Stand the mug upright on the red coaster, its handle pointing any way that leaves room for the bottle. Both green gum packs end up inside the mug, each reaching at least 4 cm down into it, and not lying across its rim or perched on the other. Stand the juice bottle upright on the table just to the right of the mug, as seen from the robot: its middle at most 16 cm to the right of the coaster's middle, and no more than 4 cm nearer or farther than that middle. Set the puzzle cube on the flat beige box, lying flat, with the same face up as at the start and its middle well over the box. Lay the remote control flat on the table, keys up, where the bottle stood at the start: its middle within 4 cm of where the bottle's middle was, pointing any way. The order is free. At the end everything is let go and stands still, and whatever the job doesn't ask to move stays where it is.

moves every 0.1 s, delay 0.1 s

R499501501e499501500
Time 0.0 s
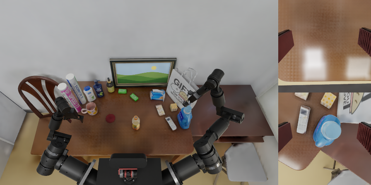C556 R597759401497597526578486561087e644735367 L373813381499600501600501501087e347784341

R495504504499497501500e498502501 L500503497
R490508508497494501500e496505501 L500503497
R487513512496492501500e494506502 L500502498
R484519516495490501500e492509503 L500502499
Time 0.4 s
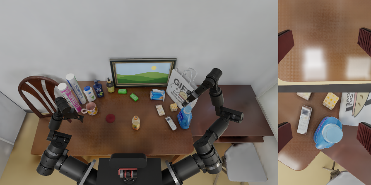C556 R593763404495597522573489567087e643737368 L373813381499600501600501501087e347784341

R481524520495488501500e490511503
R480529522495487500500e489512503
R481536523495485499500e487512504
R483542524495484498500e486513503
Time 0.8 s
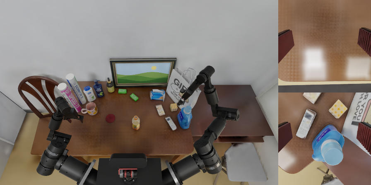C556 R586773412492598515560493580087e639741369 L373813381499600501600501501087e347784341

R485548524495484496500e485513504
R489551522496483495500e484512504
R493554521496482493500e484512503
R497555519496482492500e484510503
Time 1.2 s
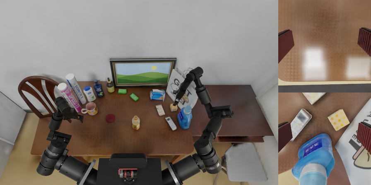C556 R581796423497600507533494594087e632747370 L373813381499600501600501501087e347784341

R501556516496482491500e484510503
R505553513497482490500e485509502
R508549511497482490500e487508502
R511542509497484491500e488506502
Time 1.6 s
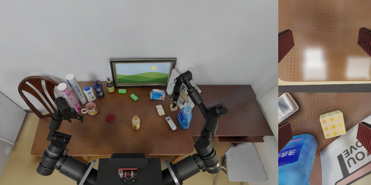C556 R582815429508600504508496600087e627750371 L373813381499600501600501501087e347784341

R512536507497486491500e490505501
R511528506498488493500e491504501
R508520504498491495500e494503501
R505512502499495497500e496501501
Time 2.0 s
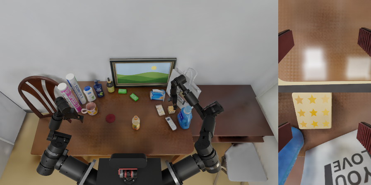C556 R587830432520598503485500599087e623752372 L373813381499600501600501501087e347784341

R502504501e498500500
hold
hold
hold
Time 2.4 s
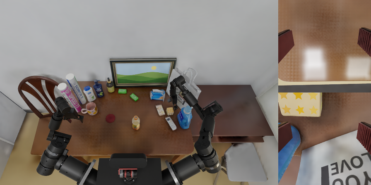C556 R588831433521598504484500599087e623753371 L373813381499600501600501501087e347784341

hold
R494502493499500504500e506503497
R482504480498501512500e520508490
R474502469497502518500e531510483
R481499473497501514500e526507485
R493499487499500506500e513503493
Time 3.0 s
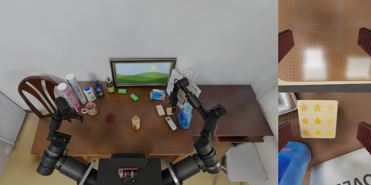C556 R580832424504600500485500599087e630755368 L373813381499600501600501501087e347784341

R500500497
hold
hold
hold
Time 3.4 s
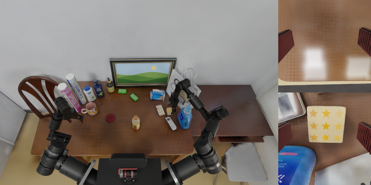C556 R579832422501600500485500599087e633756366 L373813381499600501600501501087e347784341

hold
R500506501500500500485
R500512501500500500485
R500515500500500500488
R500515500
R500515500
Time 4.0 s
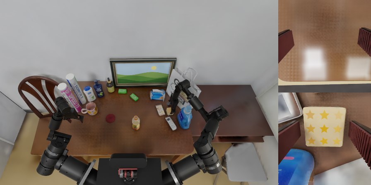C556 R579837423500600501486499599069e633757365 L373813381499600501600501501087e347784341

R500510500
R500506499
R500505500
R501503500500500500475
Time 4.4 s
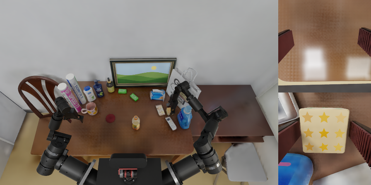C556 R578840423500600501486499599069e632759365 L373813381499600501600501501087e347784341

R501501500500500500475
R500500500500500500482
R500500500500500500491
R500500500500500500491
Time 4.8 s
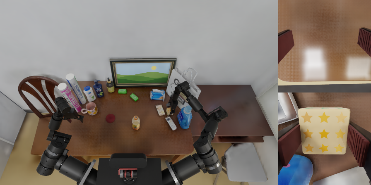C556 R579840423500600500486500599055e632758365 L373813381499600501600501501087e347784341

R500500500500500500491
R500493500
R500487500
R500477500
R500469501
R500470501
R500474501
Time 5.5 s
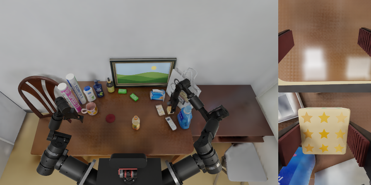C556 R579830423500600500486500599055e633755366 L373813381499600501600501501087e347784341

R499486501
R499495501
hold
hold
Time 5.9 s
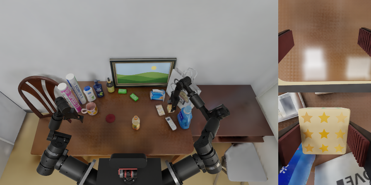C556 R579826423500600501486499599055e629754368 L373813381499600501600501501087e347784341

hold
R487503505499499500490e487503505
R456511514499494501490e459508514
R431514518500490501490e437508519
R437510511500491500490e444504515
R470503503500496500490e473501506
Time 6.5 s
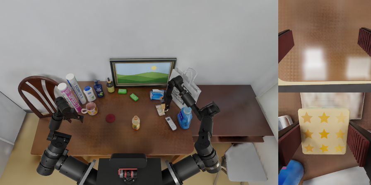C556 R557831428500600500475500597055e617755372 L373813381499600501600501501087e347784341

R492500500
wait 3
R501506500
R501512500
R501510500
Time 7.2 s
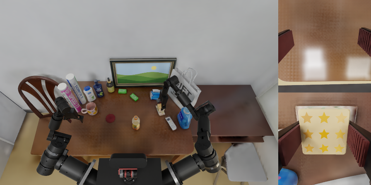C556 R556832429500600500474500597055e611756373 L373813381499600501600501501087e347784341

R501506499
R501505500
R500503500500500500520
R500500500500500500520
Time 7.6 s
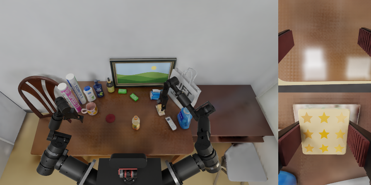C556 R557834428500600500474500597055e612757373 L373813381499600501600501501087e347784341

R500499500500500499517
R500499500500500500505
R500492500
R500483500
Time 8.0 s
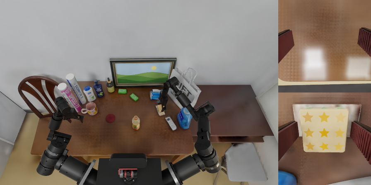C556 R557834428500600500474500597073e611757373 L373813381499600501600501501087e347784341

R495471500500500500495
R491462501501500500495
R479464502504506504495
R469469501507513507500
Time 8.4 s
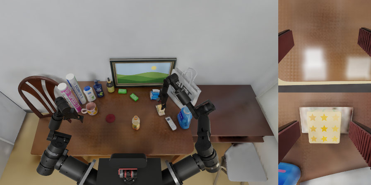C556 R552820429498600502479498598068e610753375 L373813381499600501600501501087e347784341

R469475500508514509500
R473479500508513509500
R486489500504507505500
R497497500
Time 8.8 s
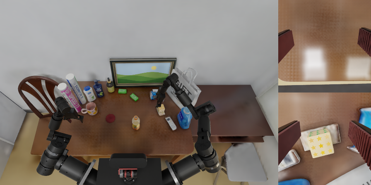C556 R542812428488599512497487599068e611754374 L373813381499600501600501501087e347784341

hold
hold
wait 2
L508502509501502499500e503499504
L527507532503506497500e512497512
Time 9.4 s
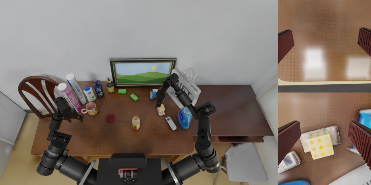C556 R542812428488599512497487599068e611755374 L373813382499600501600501501087e348784342

L548512559505510496500e522494523
L558513576508513496500e529490529
L557512580510514498500e531488529
L547509570510512501500e528488524
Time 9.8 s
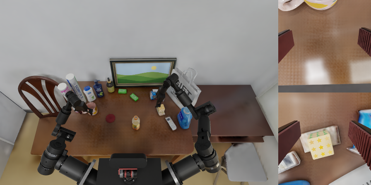C556 R542812428488599512497487599068e611755374 L395818411505599512598497481087e357781350

L530505546507507501500e519491516
L512501519503503500500e508496506
L502500504
hold
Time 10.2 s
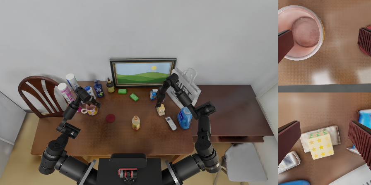C556 R542812428488599512497487599068e611755374 L403819423506598518597499474087e363779355

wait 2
L498505501500500500460
L496510503500500500460
L496511503500500500467
L497512502500500500487
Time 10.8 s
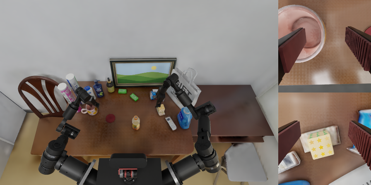C556 R542812428488599512497487599068e611755374 L403822424506598518596499474049e362780354

L499514500
L500512499
L500508499
L500506500
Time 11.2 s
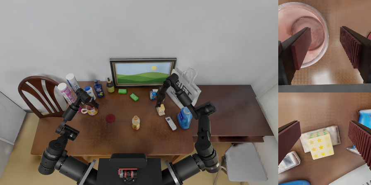C556 R542812428488599512497487599068e611755374 L402826424506598518597499474043e361781352

L500503500500500500460
L500501500500500500460
L500500500500500500469
L500500500500500500489
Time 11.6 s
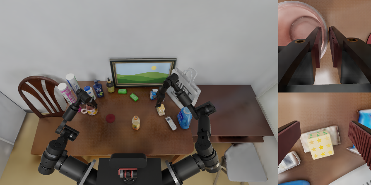C556 R542812428488599512497487599068e611755374 L402827424506598518597499474007e361782352

L500500500500500500494
L500500500500500500494
L500500500500500500494
L500494500
L500488500
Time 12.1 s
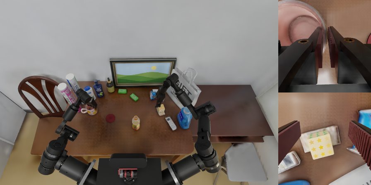C556 R542812428488599512497487599068e611755374 L401827424505598518597499474007e361781352

L500477500
L500468501
L500470502
L500473502
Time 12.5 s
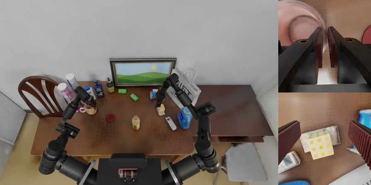C556 R542812428488599512497487599068e611755374 L401817423505598517597499474007e362778356

L501485501
L501494501
hold
hold
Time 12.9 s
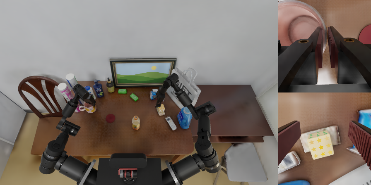C556 R542812428488599512497487599068e611755374 L401814423505598517597499474007e366777358

hold
L527507488500509501494e512505499
L587521458499529501494e538517495
L632528425499545500494e558525489
L586517447500529499494e538516491
L551508462500518499494e524510492
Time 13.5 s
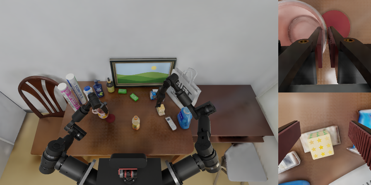C556 R542812428488599512497487599068e611755374 L435820406510598514579500439007e376782356

L524503481500509500494e512505496
L512502491500504499494
hold
hold
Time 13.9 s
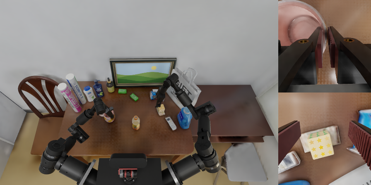C556 R542812428488599512497487599068e611755374 L444822398513598512571500430007e382784355

hold
hold
L500505500
L500512500
L499511500
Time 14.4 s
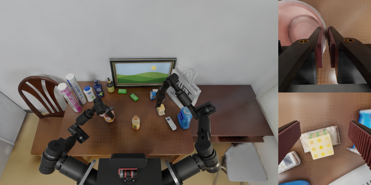C556 R542812428488599512497487599068e611755374 L445824399513598513571500429007e381785354

L499507500
L499503500500500500530
L500501500500500500530
L500500500500500500525
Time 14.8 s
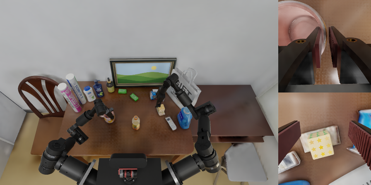C556 R542812428488599512497487599068e611755374 L444826399513598512571500429029e380785353

L500499500500500500507
L500491500
L500484499
L501471505500500500524
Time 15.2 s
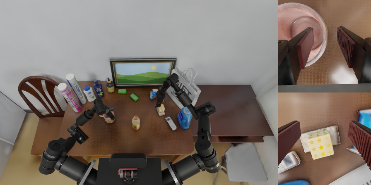C556 R542812428488599512497487599068e611755374 L444823399512598513571500430035e382783355

L501462510500500500524
L501463521503492499517
L501469531505484497500
L501475530506483497500
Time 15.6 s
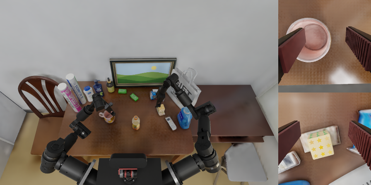C556 R542812428488599512497487599068e611755374 L445810405513598516576501435059e386778360

L500479526507482497500
L500488514504490498500
L500496504
hold
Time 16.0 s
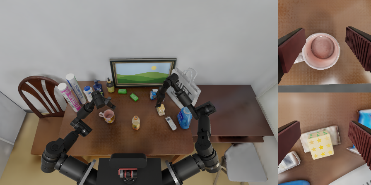C556 R542812428488599512497487599068e611755374 L443803413512596525588502452059e387775363

hold
hold
L502502503501499500500e500500500
L508506512502496499500e501500500
L514512523502492498500e503500500
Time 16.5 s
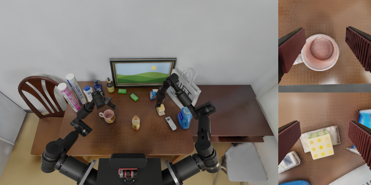C556 R542812428488599512497487599068e611755374 L445804416512596527589502454059e388775363

L518517535503489497500e504500500
L519522546506487496500e504500499
L518527554508485496500e505501499
L515530560509485497500e506500499
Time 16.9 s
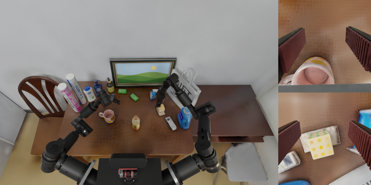C556 R542812428488599512497487599068e611755374 L453811435512592537596499472059e390774363

L510530564511486497500e507499499
L506529566513487498500e507500499
L501526562514489499500e507500499
L497524558514492500500e506500499
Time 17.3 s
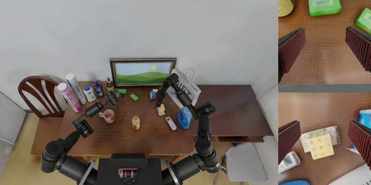C556 R542812428488599512497487599068e611755374 L456823462507583555600498491059e392774363

L495520552513495500500e506500499
L495516544511497501500e506500499
L496513535509498501500e506499500
L497509525507499500500e504499500
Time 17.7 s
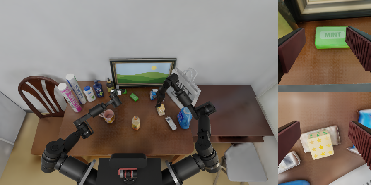C556 R542812428488599512497487599068e611755374 L454831481503573568600499497059e394774362

L498505514504500500500e501500499
L498503505e501500500
hold
hold
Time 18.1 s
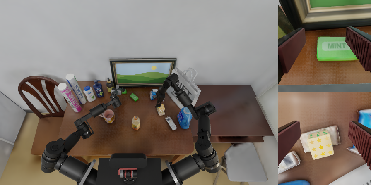C556 R542812428488599512497487599068e611755374 L454831484503571571600499497059e395774362

hold
hold
L500501502500500500460
L501501504500500500460
L501503509500500500460
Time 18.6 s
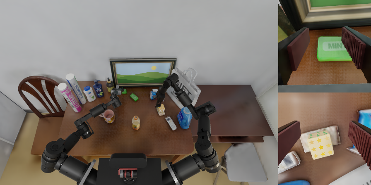C556 R542812428488599512497487599068e611755374 L453832485503571571600499497028e396774362

L501504512500500500473
L501504514500500501492
L501504514
L502504513
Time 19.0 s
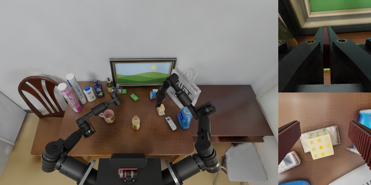C556 R542812428488599512497487599068e611755374 L454834491502570571600500497000e400771364

L502504513
L501504513
L501503512
L501507507
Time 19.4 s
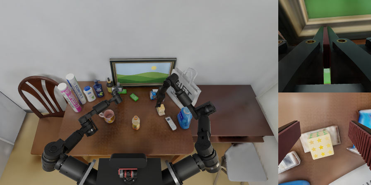C556 R542812428488599512497487599068e611755374 L454836495502571571600500497000e405768365

L502511502
L502515499
L500516499
L500511500
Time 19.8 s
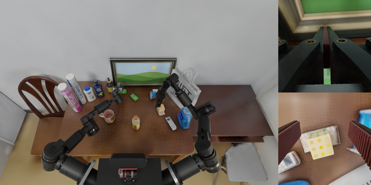C556 R542812428488599512497487599068e611755374 L455839497503570571600499497000e408767364

L498505494
L498501488
L496501486
L495501486
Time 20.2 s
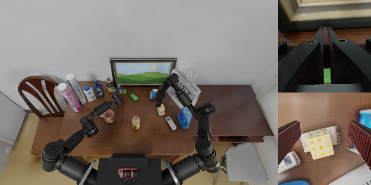C556 R542812428488599512497487599068e611755374 L455842493503570571600500497000e405770363

L495501486
L495501486
L496502490
L497502490
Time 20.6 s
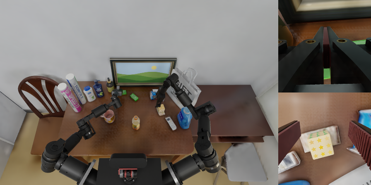C556 R542812428488599512497487599068e611755374 L453842488502570571600500496000e399774361

L496501488e485505498
L495501486e483506497
L495501486
L496501486
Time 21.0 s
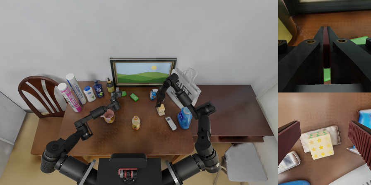C556 R542812428488599512497487599068e611755374 L452842483502570571600500497000e394777360

L496501486
L497501490
L500500490
L502501488
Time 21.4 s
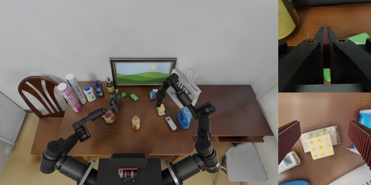C556 R542812428488599512497487599068e611755374 L451842478502570571600500497000e390780358

L503502486
L503501485
L503501485
L502501488
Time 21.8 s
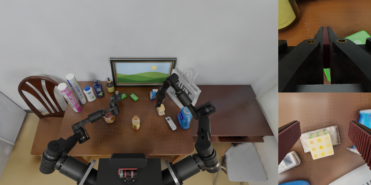C556 R542812428488599512497487599068e611755374 L452842473502570571600500497000e388782356

L503501488
L503501486
L503501486
L504501486
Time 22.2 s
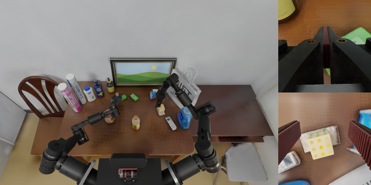C556 R542812428488599512497487599068e611755374 L453842468502570571600500497000e387784354

L504501485
L502500488
L500492498
L499484505
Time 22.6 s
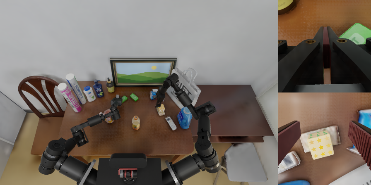C556 R542812428488599512497487599068e611755374 L454842463502570571600501497000e385785352

L501484500501506499540
L504488492502513499540
L504491488502515499540
L502492487502515499540
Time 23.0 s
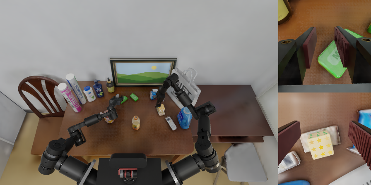C556 R542812428488599512497487599068e611755374 L456836461513569571598500481041e378785352

L502490487502516498527
L502490488502515499516
L501490489502515499500
L503491488502515499500
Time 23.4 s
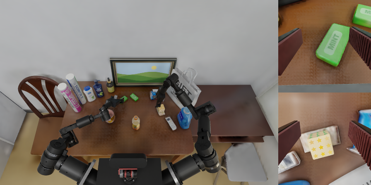C556 R542812428488599512497487599068e611755374 L458832456529567569592500461067e365785349

L501491488502515499500
L502490488502515499500
L499494494501508499500
L498499499
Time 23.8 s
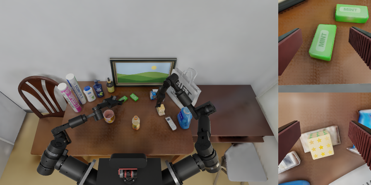C556 R542812428488599512497487599068e611755374 L459828451544564563582500442067e354781348

hold
hold
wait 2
L499505501500503500500
L499511501500507500500
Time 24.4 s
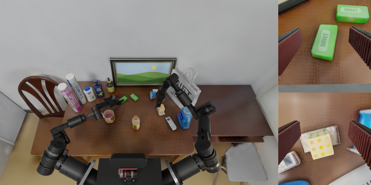C556 R542812428488599512497487599068e611755374 L461827451547563562580500440067e352780348

L497515501500507500500
L495514502500506500500
L497514501500507500500
L497514501500507500500
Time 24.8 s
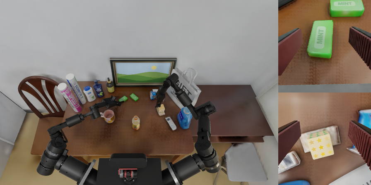C556 R542812428488599512497487599068e611755374 L460833451552563557573501432067e349777348

L496514501499507500500
L497513502499506500500
L498512504
L500513504
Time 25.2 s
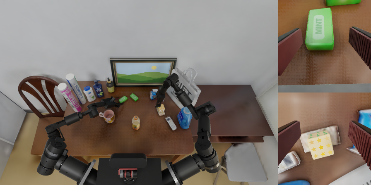C556 R542812428488599512497487599068e611755374 L459840451557564551567500426067e347774350

L502511502
L502507500
L501505501
L500503501500500500467
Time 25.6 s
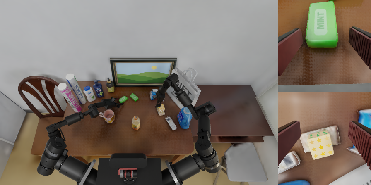C556 R542812428488599512497487599068e611755374 L459843452557564551567500426067e348775350

L500501500500500500467
L500500500500500500477
L500500500500500500488
L500500500500500500488
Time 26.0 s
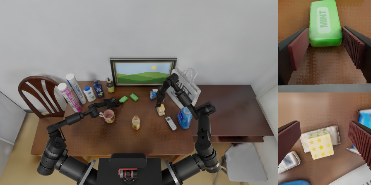C556 R542812428488599512497487599068e611755374 L459844452557564551567500426047e348774350

L500500500500500500488
L498491498
L496481496
L493466493
L490454490
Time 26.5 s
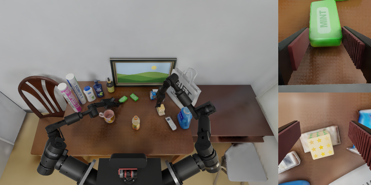C556 R542812428488599512497487599068e611755374 L458837450557565551567500426047e346771351

L488452486498503507490
L487452483495505515490
L489449484494505518490
L491447484495505517490
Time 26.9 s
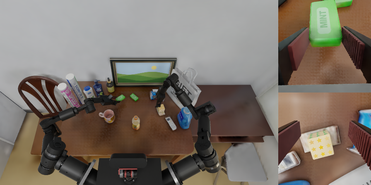C556 R542812428488599512497487599068e611755374 L453821444549575545563505423047e343760356

L491447484495505517490
L491448484495505517490
L492447484495505517490
L492447483494505517490
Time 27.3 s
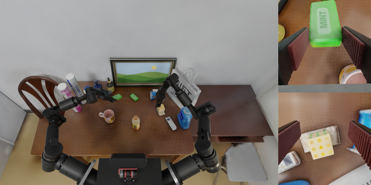C556 R542812428488599512497487599068e611755374 L448801436530589535555513418047e352744369

L492449483494505517490
L493448482494506517490
L493449482494506518490
L492449482494505518490
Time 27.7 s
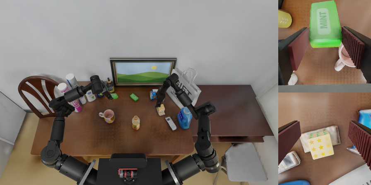C556 R542812428488599512497487599068e611755374 L443781428508597524544518412047e369727377

L493455485495504517490
L495461486495505517490
L498478492497503510490
L501492498
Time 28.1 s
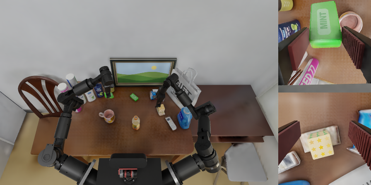C556 R542812428488599512497487599068e611755374 L441764422486598516532520408047e388713378

hold
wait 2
L499514496497502505490e510505500
L494547486490509518490e533518499
L488576473483515530490e556535494
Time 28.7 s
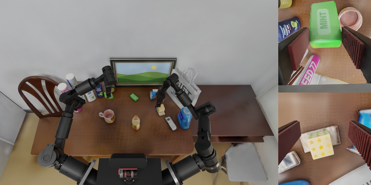C556 R542812428488599512497487599068e611755374 L439771420475596511525518405047e397715377

L484582463481517536490e567545487
L485568462483517533490e562545481
L490541473488512522490e541532484
L497516487495504509490e518514492
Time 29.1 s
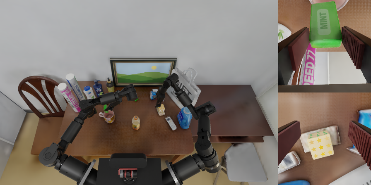C556 R542812428488599512497487599068e611755374 L433798407440580500499500400047e416728374

L499503497
hold
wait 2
L499506502
L499511503
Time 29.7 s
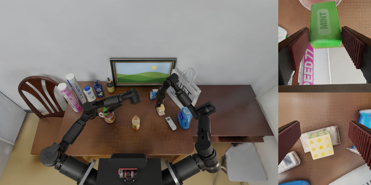C556 R542812428488599512497487599068e611755374 L433800405436577499498497400047e420731372

L499514502
L500514500
L500515500
L500515500
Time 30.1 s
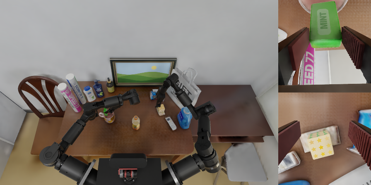C556 R542812428488599512497487599068e611755374 L432805406436577499498497400047e420733371

L500515500
L500513500
L500514499
L500514499
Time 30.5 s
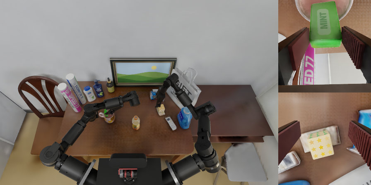C556 R542812428488599512497487599068e611755374 L432811406436577499498497400047e420737371

L500514500
L500515500
L500515500
L500514500
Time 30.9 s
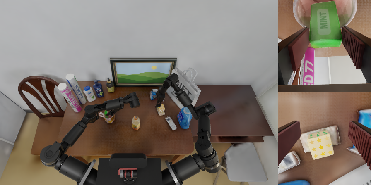C556 R542812428488599512497487599068e611755374 L432817406436577499498497400047e421739370

L500510499
L500506499
L500503500500500500514
L500501500500500500508
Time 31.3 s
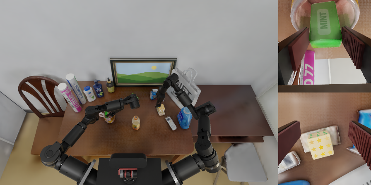C556 R542812428488599512497487599068e611755374 L432820406436577499498497400047e421741369

L500499500500500500506
hold
L500490500
L500480500
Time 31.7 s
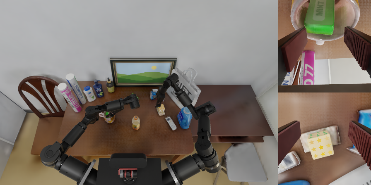C556 R542812428488599512497487599068e611755374 L432820406436577499499497400055e420740370

L492467500500500500531
L484458501500500499531
L471460501500501499523
L462465501501500500506
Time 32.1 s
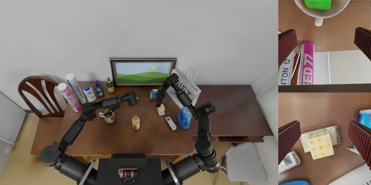C556 R542812428488599512497487599068e611755374 L427806406436577499498498400083e414735373

L459466502
L459468501
L459468501
L459468501
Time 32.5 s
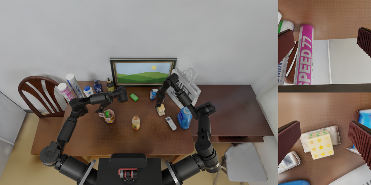C556 R542812428488599512497487599068e611755374 L411792406436577500498498400085e396729378

L458467501
L458467500e460477500
L464471500e465476498
L468474501
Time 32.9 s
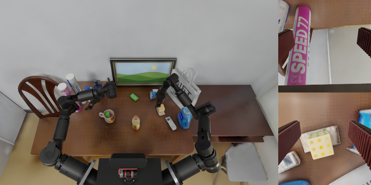C556 R542812428488599512497487599068e611755374 L393778406436577499499498400085e380723379

L482486501
L494496500
hold
hold
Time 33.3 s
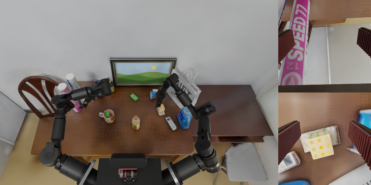C556 R542812428488599512497487599068e611755374 L388775406436577499499498400085e374719378

hold
R496502503500502501500e498502500
R485509510501506504500e495507498
R471517519503510509500e492514496
R460523525504514513500e489520493
R453528529504518515500e485525491
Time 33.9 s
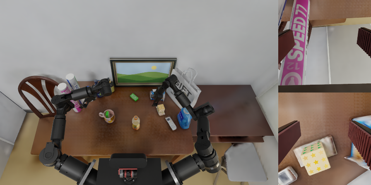C556 R534816434481597517510484598068e609759373 L388775406436577499499498400085e374719378

R450530531503520516500e482527488
R449531531503520518500e481529486
R452529530503520519500e482528484
R458528527502520518500e482527483
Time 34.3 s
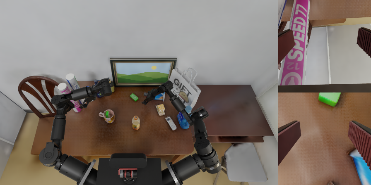C556 R510829450462587533547488587068e601770367 L388775406436577499499498400085e374719378

R464525522501518516500e483523484
R471520517501515513500e485519486
R480516512500511510500e489515488
R488509506500506506500e494509493
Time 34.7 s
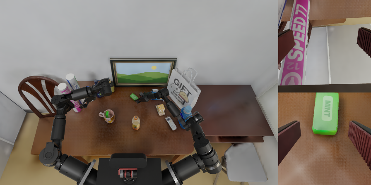C556 R499836457455579542566497575068e596778362 L388775406436577499499498400085e374719378

R496504502500502503500e498504497
hold
hold
hold
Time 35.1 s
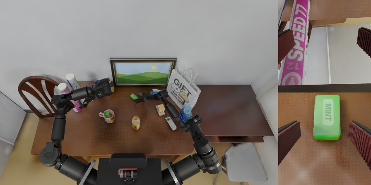C556 R497838458453577544568500573068e595780360 L388775406436577499499498400085e374719378

hold
R499506502
R498511504
R498514504
R499509503
R499507501
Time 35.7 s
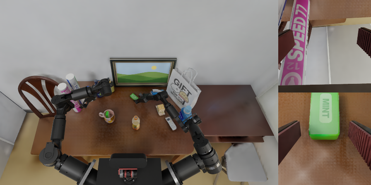C556 R497842460454577544569500573068e593780360 L388775406436577499499498400085e374719378

R498506501
R499506501
R499505501
R499503500500500500466
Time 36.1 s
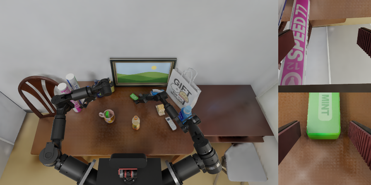C556 R497845460454577544569500573068e592781360 L388775406436577499499498400085e374719378

R499501500500500500466
R500500500500500500476
R500500500500500500489
R500500500500500500489
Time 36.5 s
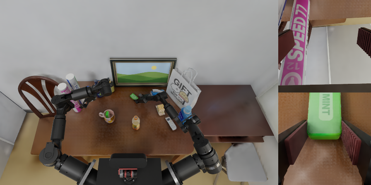C556 R496845460453577544569500573045e593780360 L388775406436577499499498400085e374719378

R500500499500500500489
R502490498
R504480497
R499467490
R493455485
R481456478496505504490
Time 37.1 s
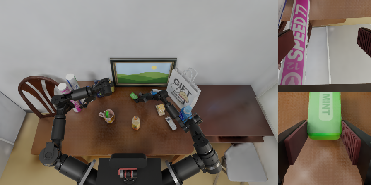C556 R496836457453577544569501572045e594780360 L388775406436577499499498400085e374719378

R473462474492510508490
R468463471490511510490
R468464471490511510490
R467463472490511510490
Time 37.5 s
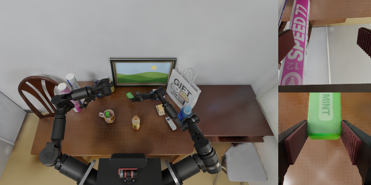C556 R484818445450577541579521558045e587779361 L388775406436577499499498400085e374719378

R467463471490511510490
R467463471490511510490
R467463471490511510490
R471467475490511510490
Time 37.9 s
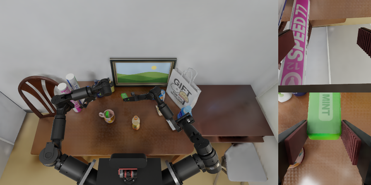C556 R471804433446575538583541537045e577778360 L388775406436577499499498400085e374719378

R475471478490511510490
R487484488495506506490
R495495496
hold
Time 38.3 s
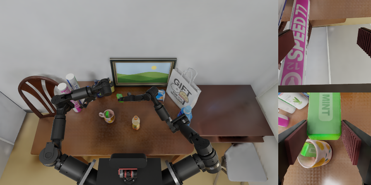C556 R464796427443573536582551526045e570777358 L388775406436577499499498400085e374719378

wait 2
R500500500499501501490e500500500
R498500498497503502490e498501499
R496501497495505503490e496501498
R494501496492507505490e495501497
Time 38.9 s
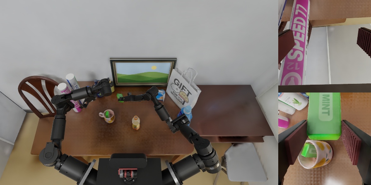C556 R464796427443573536582554521045e569777357 L388775406436577499499498400085e374719378

R492502495489510507490e494502496
R490502493487512509490e493503495
R488502491485513510490e492503494
R487503490482514510490e491502494
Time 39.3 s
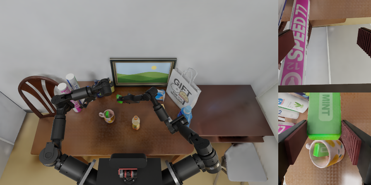C556 R461797424440573533576565495046e566778355 L388775406436577499499498400085e374719378

R486503490481515511490e489502493
R485503489480516511490e489503492
R484503488478517511490e489502492
R484503487477517511490e488502491
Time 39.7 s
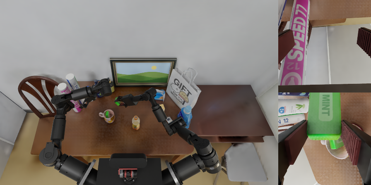C556 R455798420436572526559568456046e562779352 L388775406436577499499498400085e374719378

R484503487477517511490e488502491
R483503486476517510490e489502491
R484502486477517509490e489501491
R484502486477516509490e489502490
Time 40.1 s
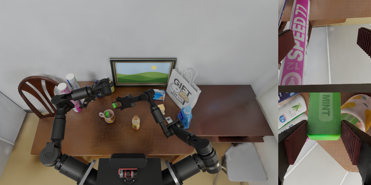C556 R448800414431570519533553422046e558780349 L388775406436577499499498400085e374719378

R485502487477516509490e490502491
R486502487477515508490e490501491
R487501488479513506490e490500492
R488501489481512505490e491500493
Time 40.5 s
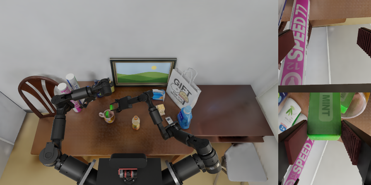C556 R443800409427567512508526404046e554780345 L388775406436577499499498400085e374719378

R489501490484510505490e494501493
R491501491486509504490e495502494
R493501492488507503490e496501495
R494500495492505503490e497500496
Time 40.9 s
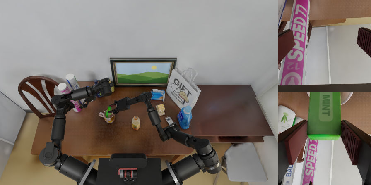C556 R439800406425565508493505400046e551780343 L388775406436577499499498400085e374719378

R496499497495503502490e498500498
R499500498e499500499
hold
hold
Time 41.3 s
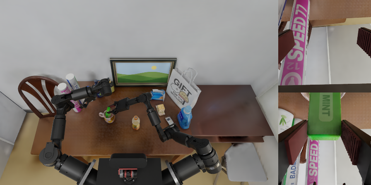C556 R438801405424564508491501400046e551781342 L388775406436577499499498400085e374719378

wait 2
R500505502
R501511503
R502509502e516502511
R501510501e521503513
R502514502
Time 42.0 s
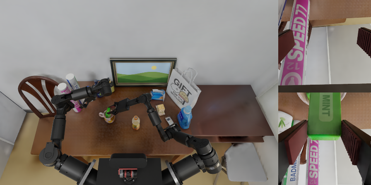C556 R439804406424564507490499400046e554782344 L388775406436577499499498400085e374719378

R501515500
R500515499e513503506
R500514500e516502509
R501515500
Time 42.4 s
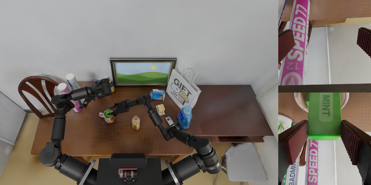C556 R438810405423564507491500400046e559783345 L388775406436577499499498400085e374719378

R501515501
R500515500
R500515500e511501505
R500514499e513501507
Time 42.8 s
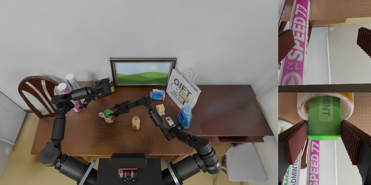C556 R438816405423564507491499400046e562784346 L388775406436577499499498400085e374719378

R501511499
R501507500
R501503500500500499514
R500501500500500500509e506497506
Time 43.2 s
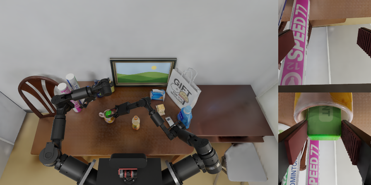C556 R438819405424564507491500400046e565785348 L388775406436577499499498400085e374719378

R500499500501500500507e508497507
hold
R500491500
R500483500
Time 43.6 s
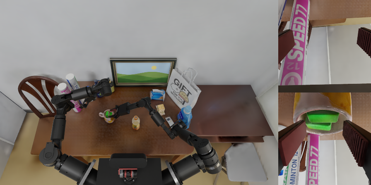C556 R439818406424565507490500400053e566784349 L388775406436577499499498400085e374719378

R504471498500500500512
R508462496500500500512
R517463491501492496509e509480524
R525469485500485492500e508469532
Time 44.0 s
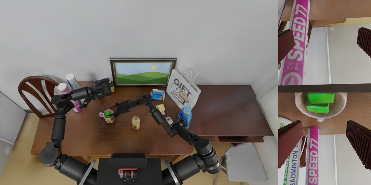C556 R442805403425566504495500400064e566779354 L388775406436577499499498400085e374719378

R526475487500483491500
R523478489500483491500
R512487495499491495500
R503494501
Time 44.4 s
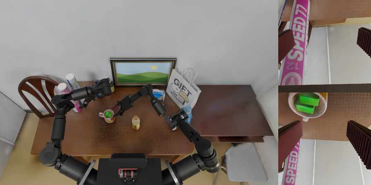C556 R450796398433574488517499401064e566768363 L388775406436577499499498400085e374719378

hold
hold
hold
hold
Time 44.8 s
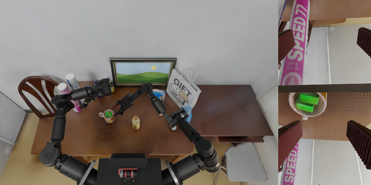C556 R451797398434574488516499401064e566766364 L388775406436577499499498400085e374719378

hold
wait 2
R509497501e508501503
R533487501e528503509
R562480496502498499500e552503514
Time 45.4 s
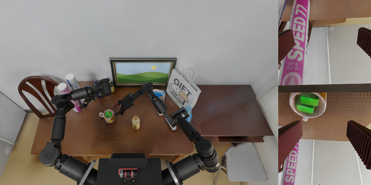C556 R456794398434574488516498401064e573766366 L388775406436577499499498400085e374719378

R583484484504495496500e568501514
R589493471504494492500e572497511
R581501467503493490500e562493506
R556505475502494492500e541494503
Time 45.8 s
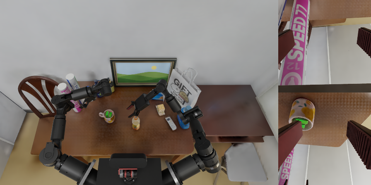C556 R489789388442580486524500403064e594766370 L388775406436577499499498400085e374719378

R524503490501498496500e518497500
R506501499
hold
hold
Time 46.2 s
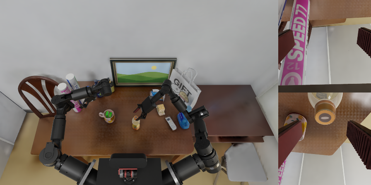C556 R496790385445582485526500403064e602765371 L388775406436577499499498400085e374719378

hold
R500506500
R500512500
R500516500
R500516500
R500513500
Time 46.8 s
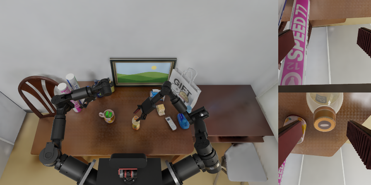C556 R496796385445582485526500403064e603767369 L388775406436577499499498400085e374719378

R500508500
R500506500
R500503500500500500460
R501501500500500500460
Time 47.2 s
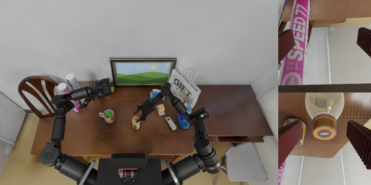C556 R496798385445582485526500403054e604769368 L388775406436577499499498400085e374719378

R500500500500500500467
R500501500500500500486
R500501500500500500491
R500500500500500500491
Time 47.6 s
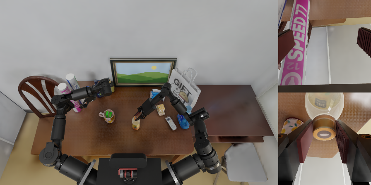C556 R496798385445582485526499403030e603768369 L388775406436577499499498400085e374719378

R500500500500500500491
R500494500
R500488500
R500477500
R499468500
R499468501
R500473501
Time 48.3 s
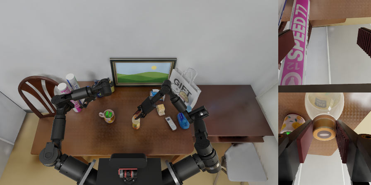C556 R496788385445582485526499404030e601764371 L388775406436577499499498400085e374719378

R499484501
R499494500
hold
hold
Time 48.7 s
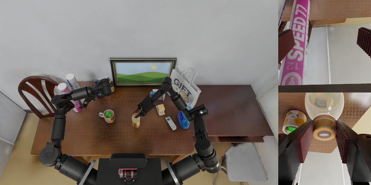C556 R496784385445582485526500404030e598761373 L388775406436577499499498400085e374719378

R489501507500502501490e494500500
R463504525499509502490e476499501
R437511542498515502490e457496501
R428520546499516500490e448492499
R437523539501514498490e451491497
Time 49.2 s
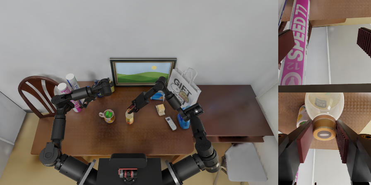C556 R475789400442581494508499400030e588760373 L388775406436577499499498400085e374719378

R458517523502508498490e466493496
R482507508e486497498
R495501501
hold
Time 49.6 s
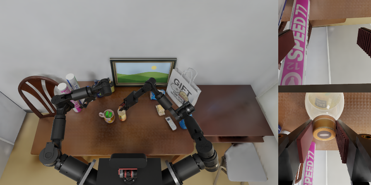C556 R464794405443582499501500400030e577758372 L388775406436577499499498400085e374719378

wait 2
R500506500
R500512500
R500510500
R500507500
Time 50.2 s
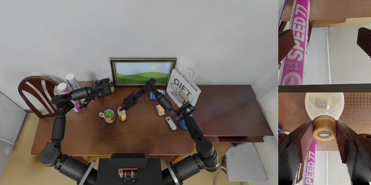C556 R465797406443582500501500400030e578759372 L388775406436577499499498400085e374719378

R500503500500500500528
R500501500500500500528
R500500500500500500522
R500499499500500500506
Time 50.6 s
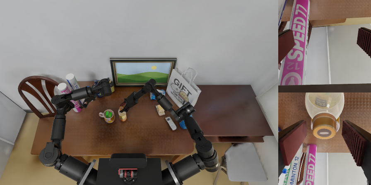C556 R465798406444583500500500400056e578759372 L388775406436577499499498400085e374719378

R500491500
R500484500
R504471497500500500507e494491503
R508463495500500500507e495488504
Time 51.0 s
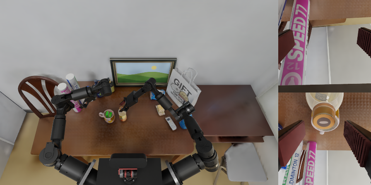C556 R465791406443582500501500400057e577756373 L388775406436577499499498400085e374719378

R517464491498506495506
R526470486496512490500
R525474487497513488500
R521479489496513488500e471482497
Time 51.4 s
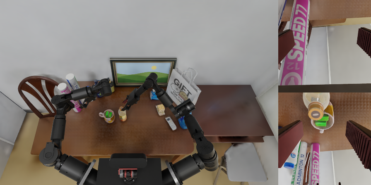C556 R472779402451587502488495401061e574750374 L388775406436577499499498400085e374719378

R511487494498507493500e476493495
R500495497
hold
hold
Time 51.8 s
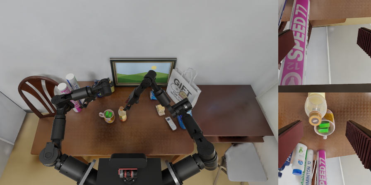C556 R476774399459591504479495402061e568747374 L388775406436577499499498400085e374719378

hold
R506506503500501499500e501504499
R523521512498506497500e507516498
R545542522495512494500e514531494
R570562528493518490500e520545489
R592577524491523487500e526554483
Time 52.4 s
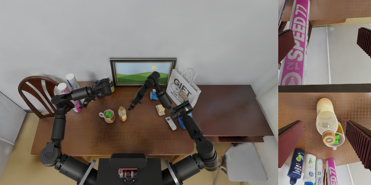C556 R489786406465594505467493406061e572755371 L388775406436577499499498400085e374719378

R611585514489527485500e532559476
R625587499487530482500e536559470
R630582482486531481500e537553466
R624570467486529482500e536547464
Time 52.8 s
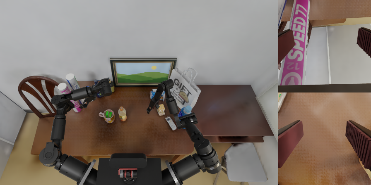C556 R536820410489599499432491428061e584777362 L388775406436577499499498400085e374719378

R609554460487525483500e531537466
R583538461490519486500e524526472
R551521473494512492500e515516482
R520508489497505497500e506506493
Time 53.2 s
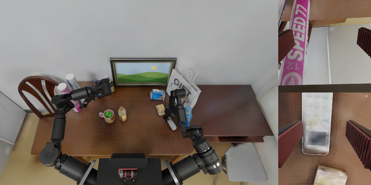C556 R578840395509598482411500455061e595791350 L388775406436577499499498400085e374719378

R504502498
hold
hold
hold
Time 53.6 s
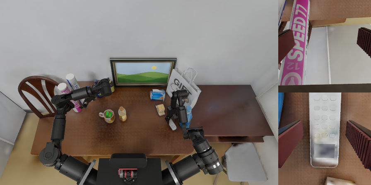C556 R579841395509598482410500456061e596793348 L388775406436577499499498400085e374719378

R501506499
R501512498
R501514498e487508489
R501510498e482507490
R499506498
R499505499
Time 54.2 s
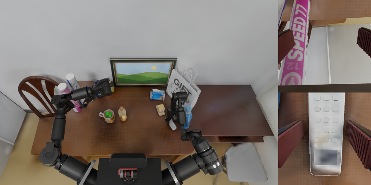C556 R580845394509598481410500456062e593795345 L388775406436577499499498400085e374719378

R499503500500500500474
R500501500500500500474e490502497
R500500500500500500482e491501498
R499500499500501500490
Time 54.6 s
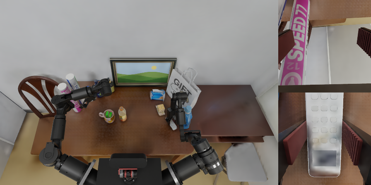C556 R580846394509598481410500456047e591795345 L388775406436577499499498400085e374719378

R499500500500500500490
R500500500500500500490
R500491500
R499483501
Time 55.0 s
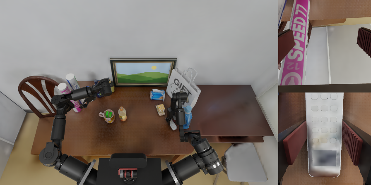C556 R579845394509598481410500456047e589794345 L388775406436577499499498400085e374719378

R494471502e482490511
R489460502e475486515
R476462500500493500490
R467468498500484500490
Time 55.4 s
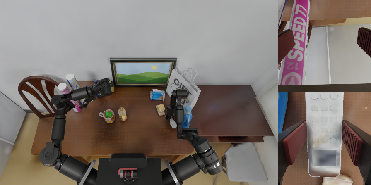C556 R577833394510598481411501454047e585791349 L388775406436577499499498400085e374719378

R468473498501480500490
R473477499501480500490
R485487499500489500490e489493504
R496496500e493498500
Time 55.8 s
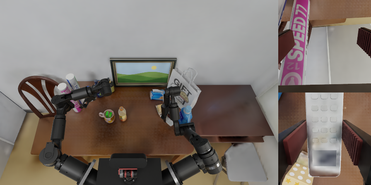C556 R565823394515598485425501433047e579786354 L388775406436577499499498400085e374719378

hold
hold
hold
R492502501500496501490e496499500
R470507505500487501490e486496499
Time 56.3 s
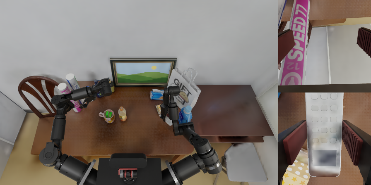C556 R564823393515598485427500431047e575785354 L388775406436577499499498400085e374719378

R442514507499475502490e474490499
R418519505499465503490e465486498
R403522497499461502490e459482496
R398524487500459501490e457479494
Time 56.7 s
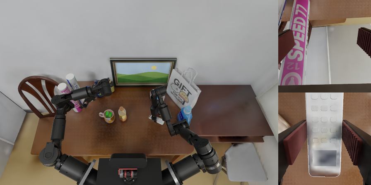C556 R539829395517598490458498409047e567781353 L388775406436577499499498400085e374719378

R406524480501460499490e460479492
R423522477502466498490e466480492
R444517479502474498490e475484493
R467511487502485499490e485491495
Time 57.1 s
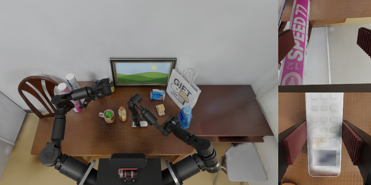C556 R503839387520598501510499400047e552774350 L388775406436577499499498400085e374719378

R488504495501494500490e494496498
R498500499
hold
hold
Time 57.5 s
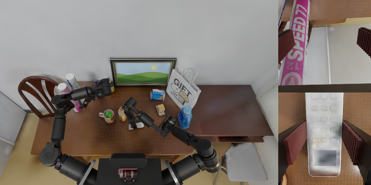C556 R497841386520598505519501402047e549772349 L388775406436577499499498400085e374719378

hold
R500506500
R500512500
R500511500
R500507500e504496506
R500503500500500499519e505494509
R501500501500500499519
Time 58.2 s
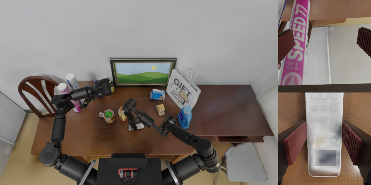C556 R498845385520598504519500402047e550772349 L388775406436577499499498400085e374719378

R500498501500500500516
R500498501500500500505
R500490500
R500481500e504490511
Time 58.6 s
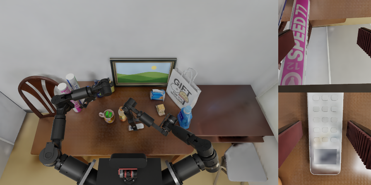C556 R498844385521598504519500402063e550769351 L388775406436577499499498400085e374719378

R500466501500500500521e503483515
R501454502501499500521
R499455502501500501516
R499462502500500501505
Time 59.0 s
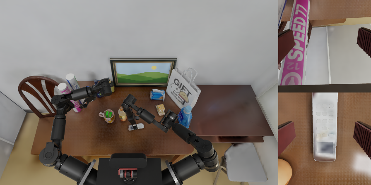C556 R498828385521598504519500402084e550764355 L388775406436577499499498400085e374719378

R499479501
R499494501
Re502496503
hold
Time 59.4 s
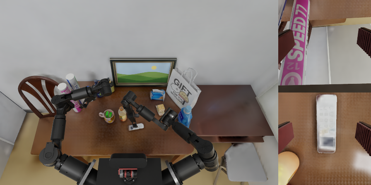C556 R498822385520598504519500402084e549761357 L388775406436577499499498400085e374719378

hold
hold
hold
hold
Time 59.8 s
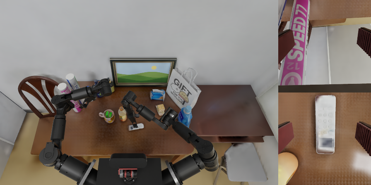C556 R498822385520598504519500402084e550760357 L388775406436577499499498400085e374719378

hold
hold
hold
hold
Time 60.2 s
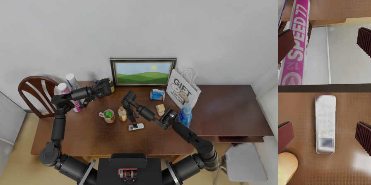C556 R498822385520598504519500402084e550760357 L388775406436577499499498400085e374719378

hold
hold
hold
hold
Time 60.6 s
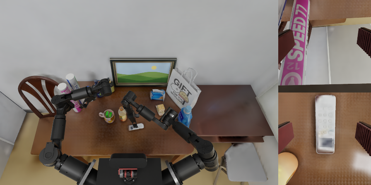C556 R498822385520598504519500402084e550760357 L388775406436577499499498400085e374719378

hold
hold
hold
hold
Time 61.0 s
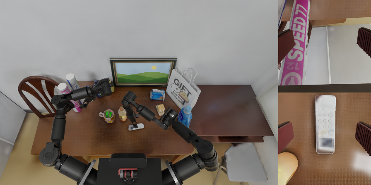C556 R498822385520598504519500402084e550760357 L388775406436577499499498400085e374719378

done
